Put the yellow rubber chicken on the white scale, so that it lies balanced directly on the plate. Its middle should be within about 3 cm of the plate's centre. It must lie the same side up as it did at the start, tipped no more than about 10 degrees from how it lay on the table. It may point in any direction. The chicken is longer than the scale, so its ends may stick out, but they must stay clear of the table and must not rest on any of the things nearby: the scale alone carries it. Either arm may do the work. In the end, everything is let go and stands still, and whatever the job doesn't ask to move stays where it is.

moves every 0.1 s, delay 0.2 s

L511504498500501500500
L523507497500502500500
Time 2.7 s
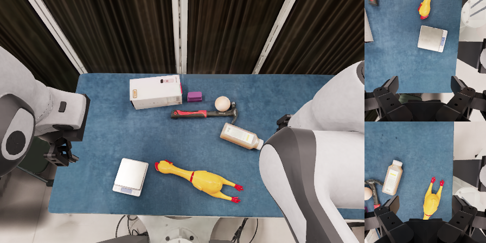C566 R555637287501600500495500400085e551552169 L430635295502600501500501400085e426551176

L534511496500503500500
L534511496500503500500
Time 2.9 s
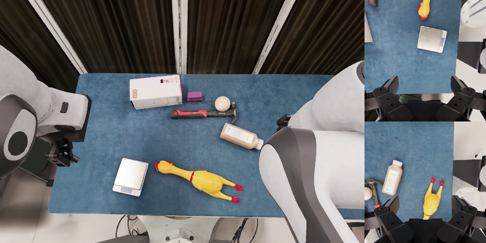C566 R555637287501600500495500400085e551552169 L434637294502600500498500400085e426551176

L533511496500503500500
L533511497500503500500
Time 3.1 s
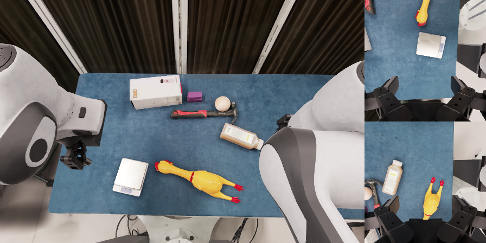C566 R555637287501600500495500400085e551552169 L441639293502600500496500400085e425551176

L534512497500503500500
L534512497500503500500
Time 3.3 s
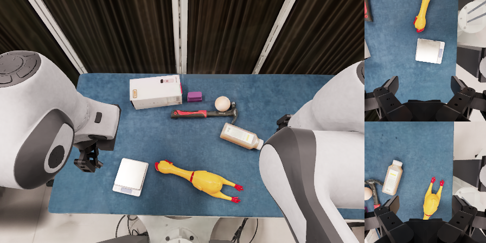C566 R555637287501600500495500400085e551552169 L448641292502600500493500400085e425551177

L534512497501503500500
L534511496501503500500
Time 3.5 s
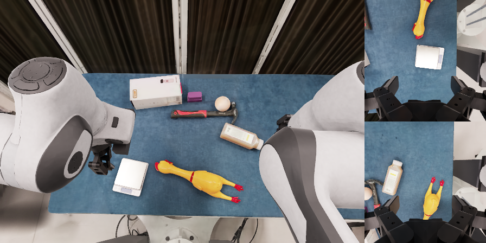C566 R555637287501600500495500400085e551552169 L455644291501600500491500400085e425550178

L534511496500503500500
L534512497499504500500
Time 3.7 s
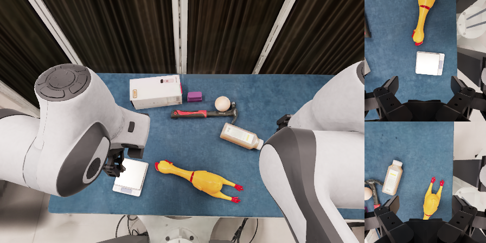C566 R555637287501600500495500400085e551552169 L462646290501600501488501401085e425549180

L534511498500504500500
L534511497500503500500
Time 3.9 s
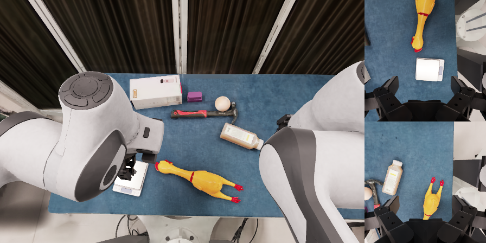C566 R555637287501600500495500400085e551552169 L469648289501600500485500401085e425548183

L534510495500503500500
L535511496500503500500
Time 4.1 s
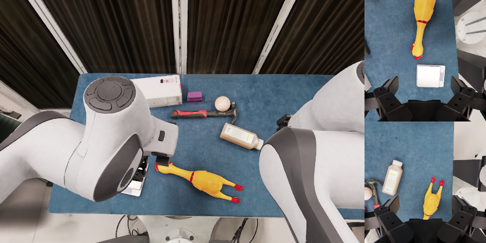C566 R555637287501600500495500400085e551552169 L475650288501600500482501402085e426547186

L535511497500503500500
L534512497500503500500
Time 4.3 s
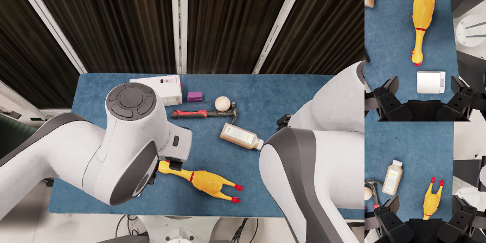C566 R555637287501600500495500400085e551552169 L482653287501600500480501402085e428546190

L534512497500503500500
L534513497500503500500
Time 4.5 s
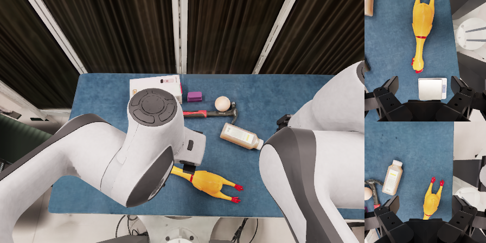C566 R555637287501600500495500400085e551552169 L489655286500600500477500403085e430545194

L533515497500503500500
L532517497500503500500
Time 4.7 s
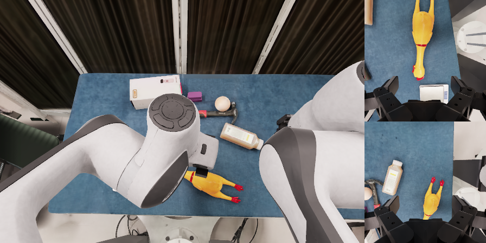C566 R555637287501600500495500400085e551552169 L496658285500600500475500403085e432544198

L529520497500503500500
L528521498500503500500
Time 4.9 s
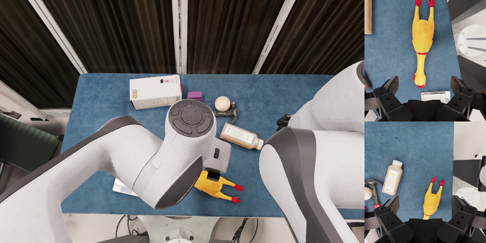C566 R555637287501600500495500400085e551552169 L503661284501600500472500404085e434544203

L525525499500503500500
L523528499500503500500
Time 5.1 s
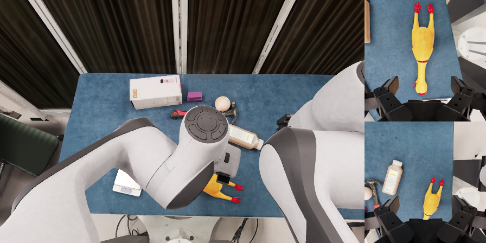C566 R555637287501600500495500400085e551552169 L508666284500600500470500405085e437544209

L516529499500503500500
L510525500
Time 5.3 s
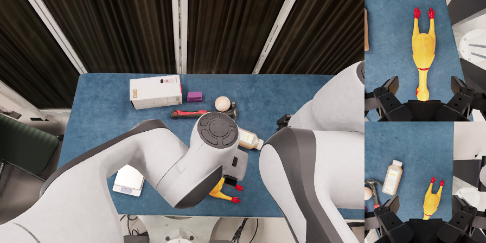C566 R555637287501600500495500400085e551552169 L513671283500600500468500405085e440545216

L506519501500501501500
L504510501
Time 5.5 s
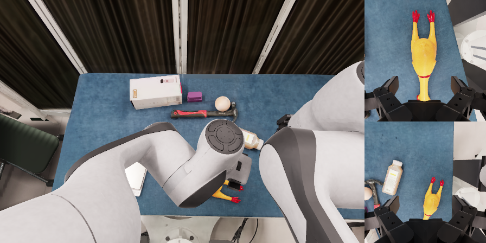C566 R555637287501600500495500400085e551552169 L515677283500600499466500406085e442545221

L504509501
L501509501
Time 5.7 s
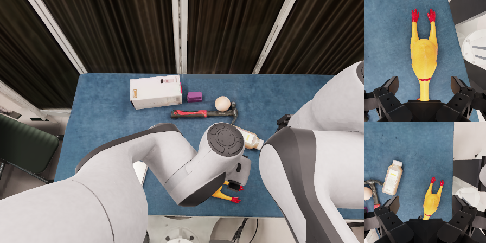C566 R555637287501600500495500400085e551552169 L516680283499600499466499406085e443546224

L501513500
L501511500
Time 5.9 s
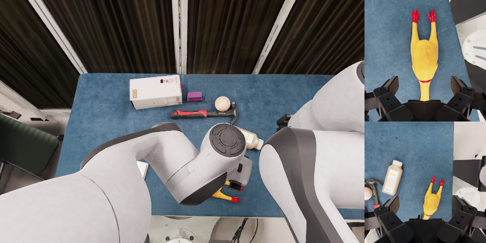C566 R555637287501600500495500400085e551552169 L516681283499600499466499406085e444547226

L501508501
L500507501
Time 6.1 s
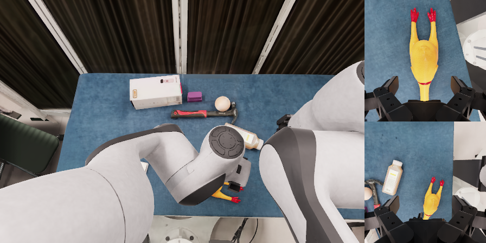C566 R555637287501600500495500400085e551552169 L516684283499600499466499406085e444547228

L500508501
L501508501
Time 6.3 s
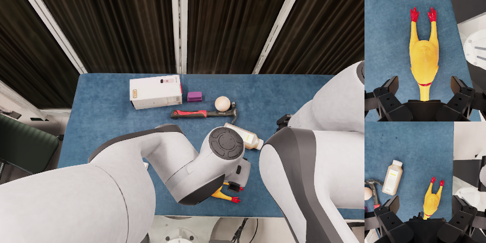C566 R555637287501600500495500400085e551552169 L516685283499600499466499406085e445548229

L501505500
L501502500
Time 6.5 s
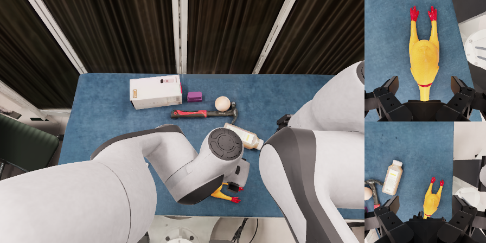C566 R555637287501600500495500400085e551552169 L516687283499600499466499406085e445548231

hold
hold
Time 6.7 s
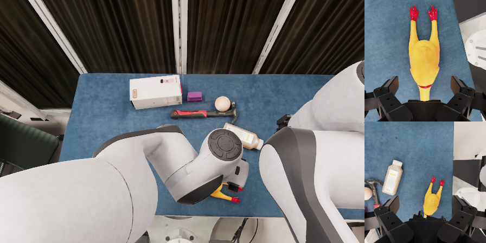C566 R555637287501600500495500400085e551552169 L516687283499600499466499406085e445548231

hold
L500512501501501499500
L499524501
L499533500
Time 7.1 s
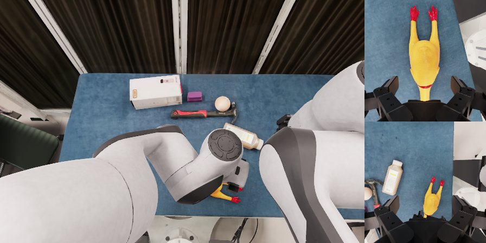C566 R555637287501600500495500400085e551552169 L516688283500600500465500406085e446549233

L500529501
L501520502501501500500
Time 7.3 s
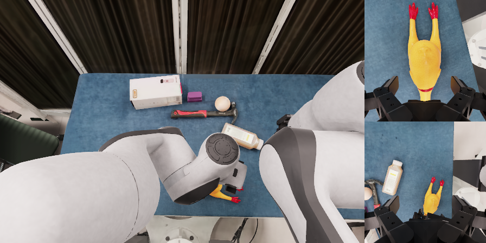C566 R555637287501600500495500400085e551552169 L516695283500600500465500406085e447551237

L501510501
L501509501
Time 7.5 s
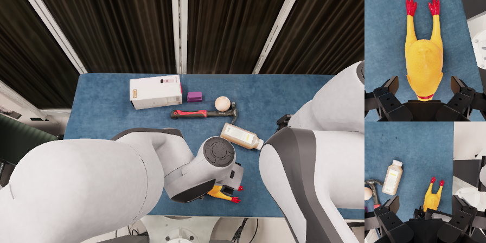C566 R555637287501600500495500400085e551552169 L516700283500600500464500407085e449553241

L501509501
L501512500
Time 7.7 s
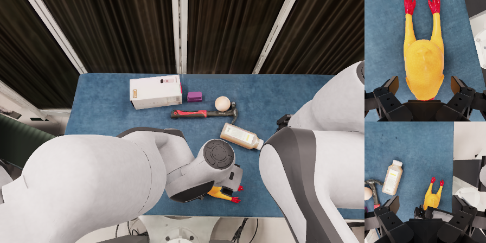C566 R555637287501600500495500400085e551552169 L516701283500600501464501407085e450554243

L501511500
L500508501
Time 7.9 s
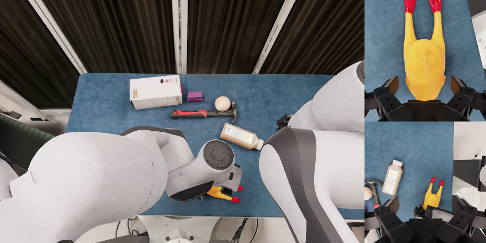C566 R555637287501600500495500400085e551552169 L516704283500600500464500407085e451555245

L501507501
L501507500
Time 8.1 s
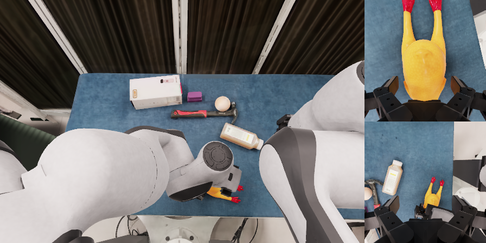C566 R555637287501600500495500400085e551552169 L516705283500600501464501407085e452556246

L501508501
L500505501
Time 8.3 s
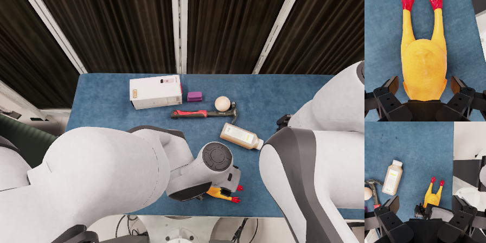C566 R555637287501600500495500400085e551552169 L516707283500600501464501407085e452556247

L501502501
hold
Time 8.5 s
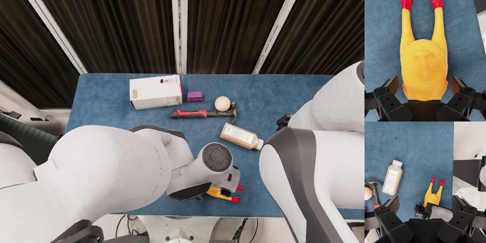C566 R555637287501600500495500400085e551552169 L516708283500600501464501407085e453557248

hold
hold
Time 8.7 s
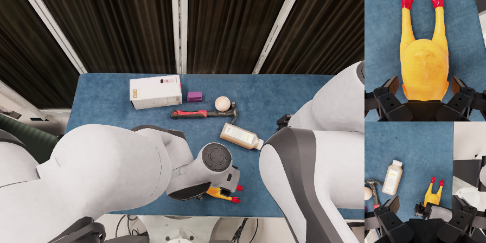C566 R555637287501600500495500400085e551552169 L516708283500600501464501407085e453557248

hold
L500500500500500500460
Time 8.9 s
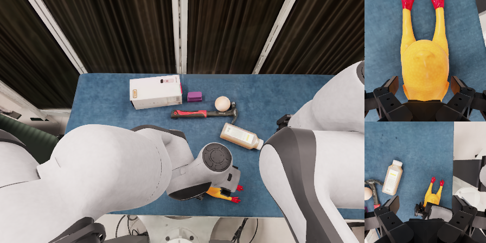C566 R555637287501600500495500400085e551552169 L516708283500600501464501407085e453557248

L500500500500500500460
L500500500500500500460
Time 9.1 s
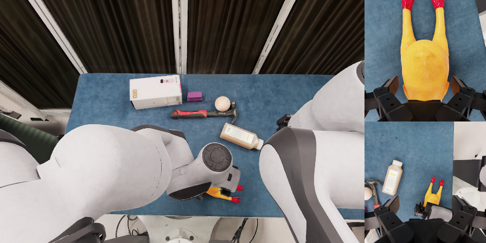C566 R555637287501600500495500400085e551552169 L516708283500600501464501407082e453557248

L500499500500500500460
L500500500500500500460
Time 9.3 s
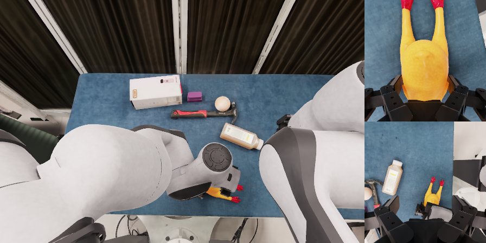C566 R555637287501600500495500400085e551552169 L516708283500600501464501407062e453557248

L500500500500500500460
L500488500500500500460
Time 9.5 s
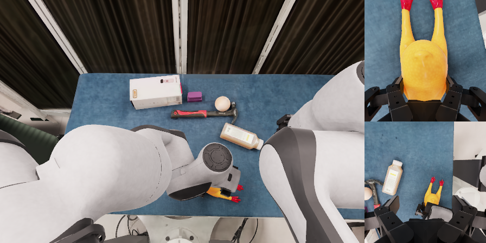C566 R555637287501600500495500400085e551552169 L516708283500600501464501407060e453557248

L499477500500500500460
L493466500
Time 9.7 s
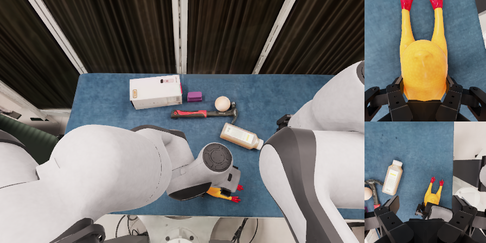C566 R555637287501600500495500400085e551552169 L516707283500600501464501407060e452556246

L486466499
L477474499
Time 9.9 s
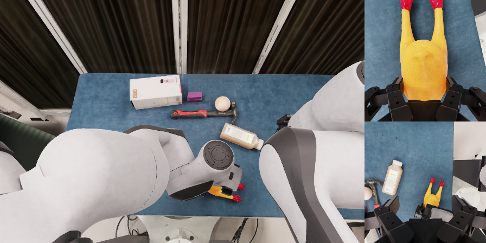C566 R555637287501600500495500400085e551552169 L516700284500600501464501407060e449553242

L472480500
L467487501
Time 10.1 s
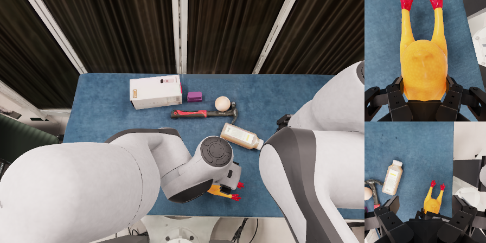C566 R555637287501600500495500400085e551552169 L511694284500600501464501407060e446550236

L466491501
L466496501
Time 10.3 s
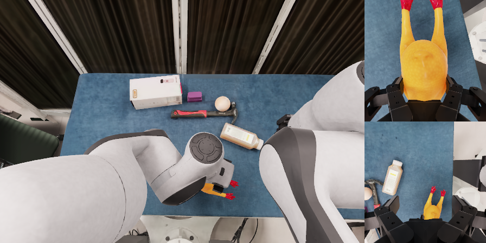C566 R555637287501600500495500400085e551552169 L505691284500600501464501407060e443547230

L466498502
L466499502
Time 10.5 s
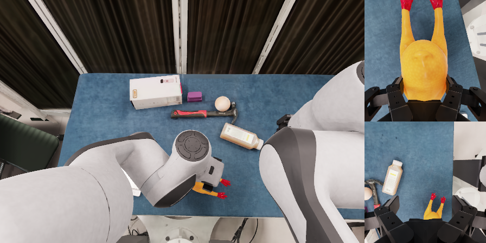C566 R555637287501600500495500400085e551552169 L497690285500600500464500407060e441546226

L465498502
L465498502
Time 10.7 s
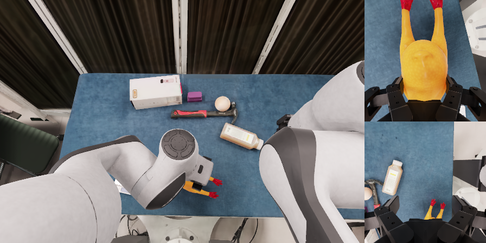C566 R555637287501600500495500400085e551552169 L490691285500600500464500407060e440545222

L466498503
L466499503
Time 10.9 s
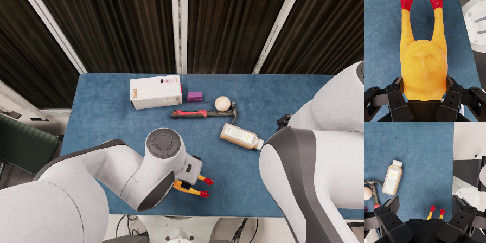C566 R555637287501600500495500400085e551552169 L483690286500600500464500407060e438545220

L466499502
L465500502
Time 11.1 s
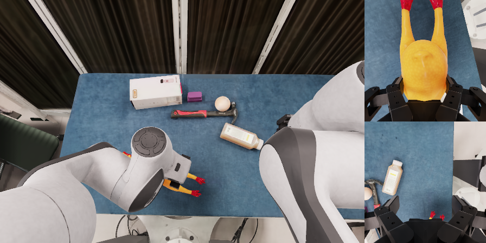C566 R555637287501600500495500400085e551552169 L476690286500600500464500407060e437544217

L466500502
L480500502
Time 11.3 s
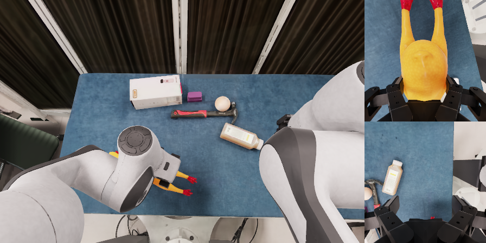C566 R555637287501600500495500400085e551552169 L469690287500600500464500407060e435544215

L484501501
L484502501
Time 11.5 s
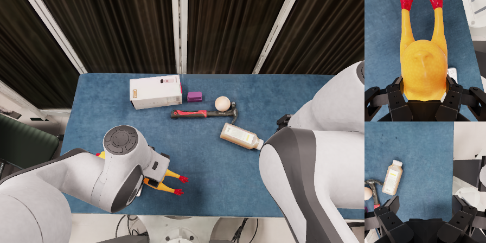C566 R555637287501600500495500400085e551552169 L463691287500600500464500407060e434544214

L478503502
L485501502
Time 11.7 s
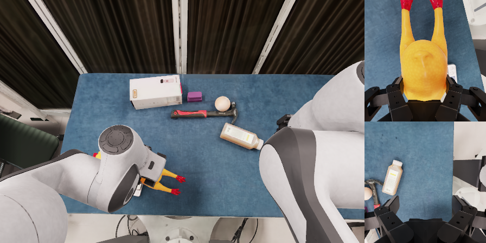C566 R555637287501600500495500400085e551552169 L460691287500600500464500407060e434544215

L492503501
L494506500
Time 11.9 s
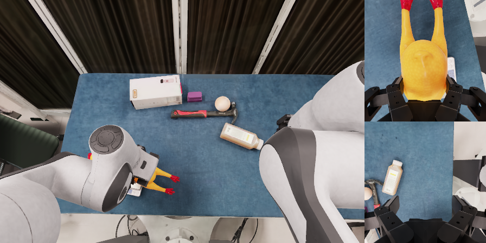C566 R555637287501600500495500400085e551552169 L456692288500600500464500407060e433544215

L493508500
L494507501
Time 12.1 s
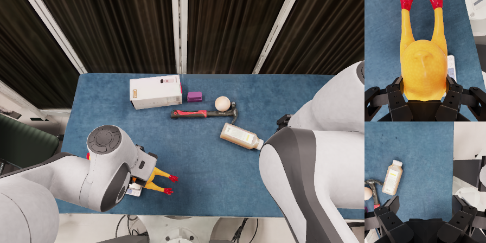C566 R555637287501600500495500400085e551552169 L455693287500600501464501407060e433544216

L495505502
L494505501
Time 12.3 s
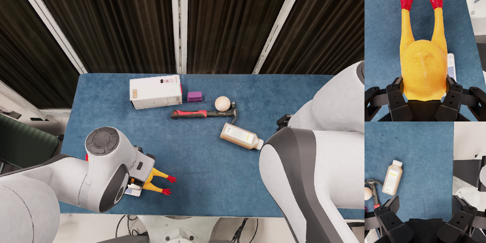C566 R555637287501600500495500400085e551552169 L454694287500600500464501407060e433544218

L494505501
L496504501
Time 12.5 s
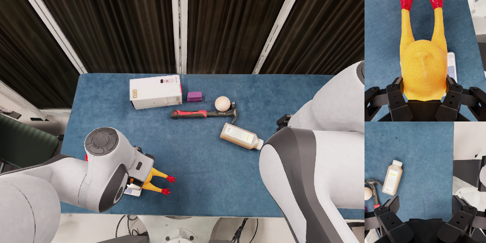C566 R555637287501600500495500400085e551552169 L453695288500600500464501407060e433544219

L498502501
hold
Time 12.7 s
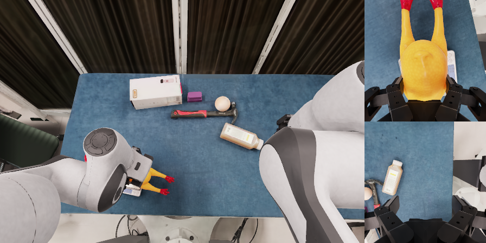C566 R555637287501600500495500400085e551552169 L452696288500600501464501407060e433544220

hold
hold
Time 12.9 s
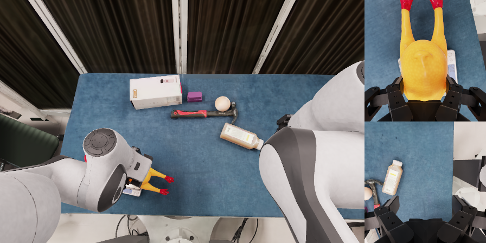C566 R555637287501600500495500400085e551552169 L452697288500600501464501407060e433544221

L499504501
L499508501
L499509501
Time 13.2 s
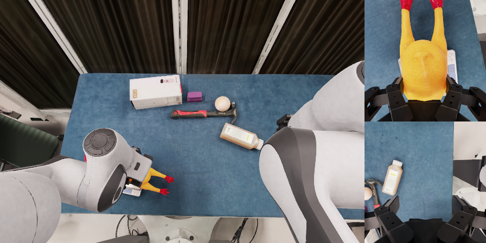C566 R555637287501600500495500400085e551552169 L452697288500600501464501407060e433544222

L500507501
L500505501
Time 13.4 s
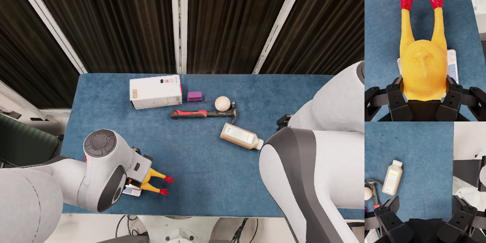C566 R555637287501600500495500400085e551552169 L452699288500600501464501407060e433545224

L500507501
L501508501
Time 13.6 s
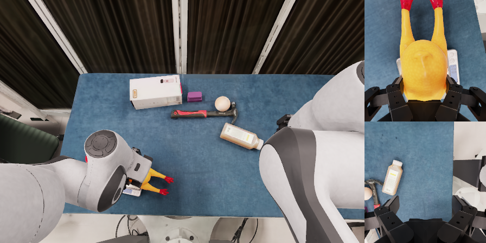C566 R555637287501600500495500400085e551552169 L452700288500600501464501407060e433545226

L501507501
L500503501
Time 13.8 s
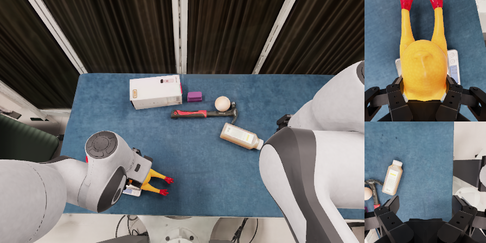C566 R555637287501600500495500400085e551552169 L452702288500600501464501407060e433546229

hold
hold
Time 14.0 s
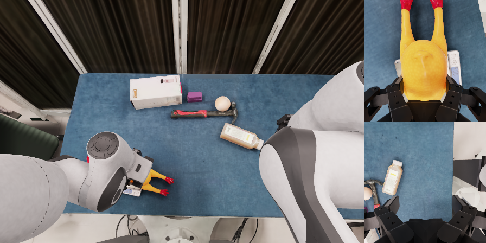C566 R555637287501600500495500400085e551552169 L452703288500600501464501407060e433546230

hold
L500499500500500500525
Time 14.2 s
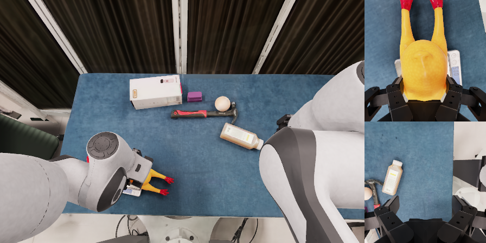C566 R555637287501600500495500400085e551552169 L452703288500600501464501407060e433546230

L500499500500500500525
L500499500500500500525
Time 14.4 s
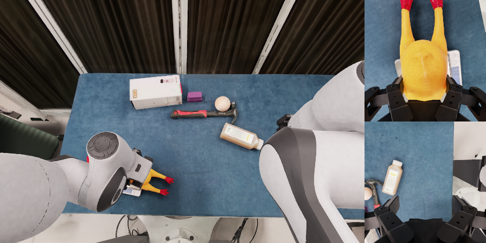C566 R555637287501600500495500400085e551552169 L452703288500600501464501407060e433546230

L500500500499500500518
L500492499499500500509
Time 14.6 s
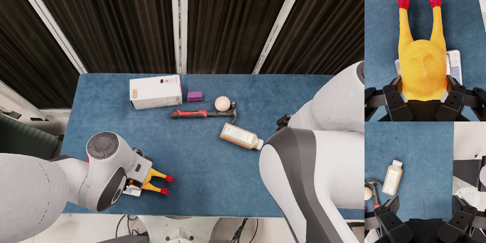C566 R555637287501600500495500400085e551552169 L452702288500600501464501407076e433546230

L501484500
L501472499
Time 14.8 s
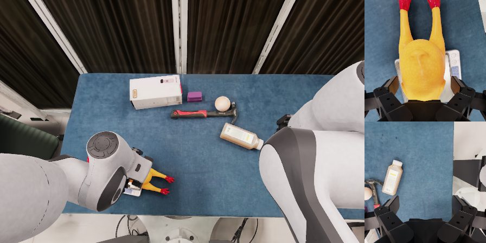C566 R555637287501600500495500400085e551552169 L452702288500600500464500407085e433545228

L501467498
L500462498
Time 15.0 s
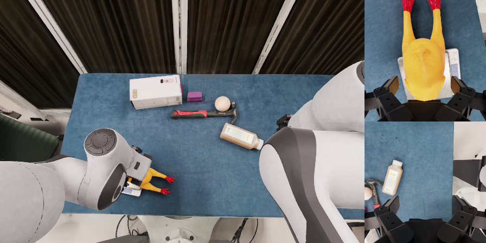C566 R555637287501600500495500400085e551552169 L452696289500600500464501407085e433544221

L500460498
L501458498
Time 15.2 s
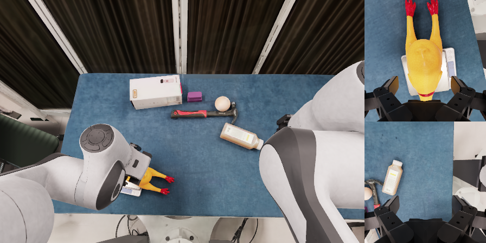C566 R555637287501600500495500400085e551552169 L452688289500600501464501407085e432544210

L501458499
L501476499
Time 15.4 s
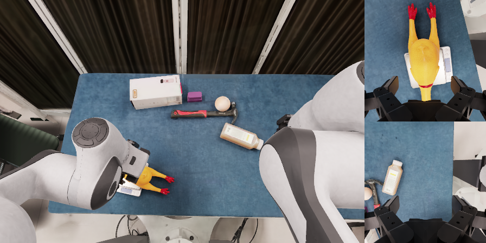C566 R555637287501600500495500400085e551552169 L452680289500600501464501407085e431544199

L500495499
L500506499
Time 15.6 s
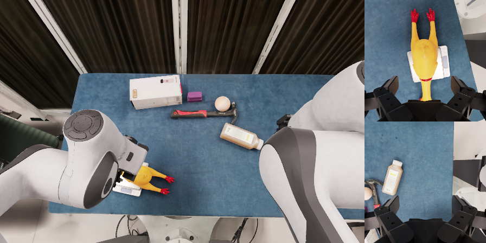C566 R555637287501600500495500400085e551552169 L452672289500600501464501407085e430545193

L500503500
hold
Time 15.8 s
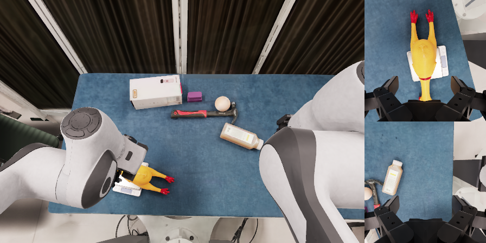C566 R555637287501600500495500400085e551552169 L452674288500600500464500407085e429545192

hold
hold
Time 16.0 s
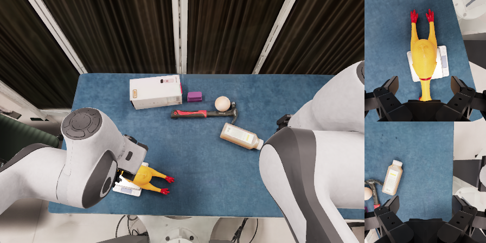C566 R555637287501600500495500400085e551552169 L452674288500600500464500407085e429545193

hold
hold
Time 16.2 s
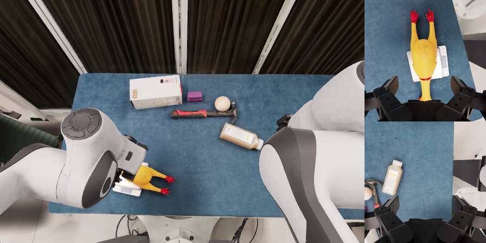C566 R555637287501600500495500400085e551552169 L452674288500600500464500407085e429545193

hold
hold
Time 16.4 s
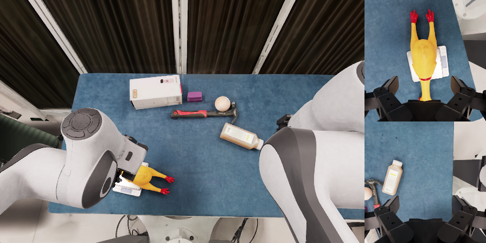C566 R555637287501600500495500400085e551552169 L452674288500600500464500407085e429545193

hold
hold
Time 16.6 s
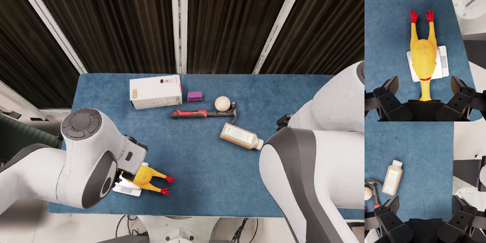C566 R555637287501600500495500400085e551552169 L452674288500600500464500407085e429545193

hold
hold
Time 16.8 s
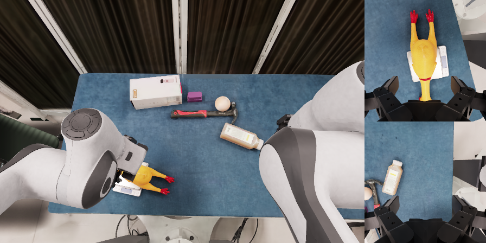C566 R555637287501600500495500400085e551552169 L452674288500600500464500407085e429545193

hold
hold
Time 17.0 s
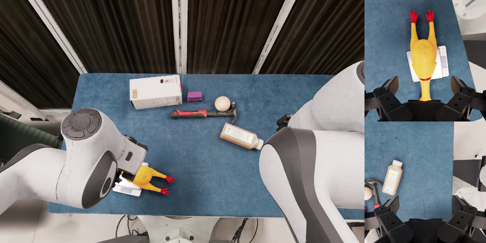C566 R555637287501600500495500400085e551552169 L452674288500600500464500407085e429545193

hold
hold
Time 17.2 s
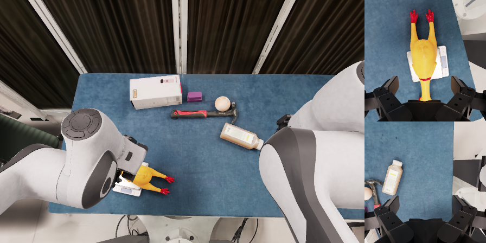C566 R555637287501600500495500400085e551552169 L452674288500600500464500407085e429545193

done
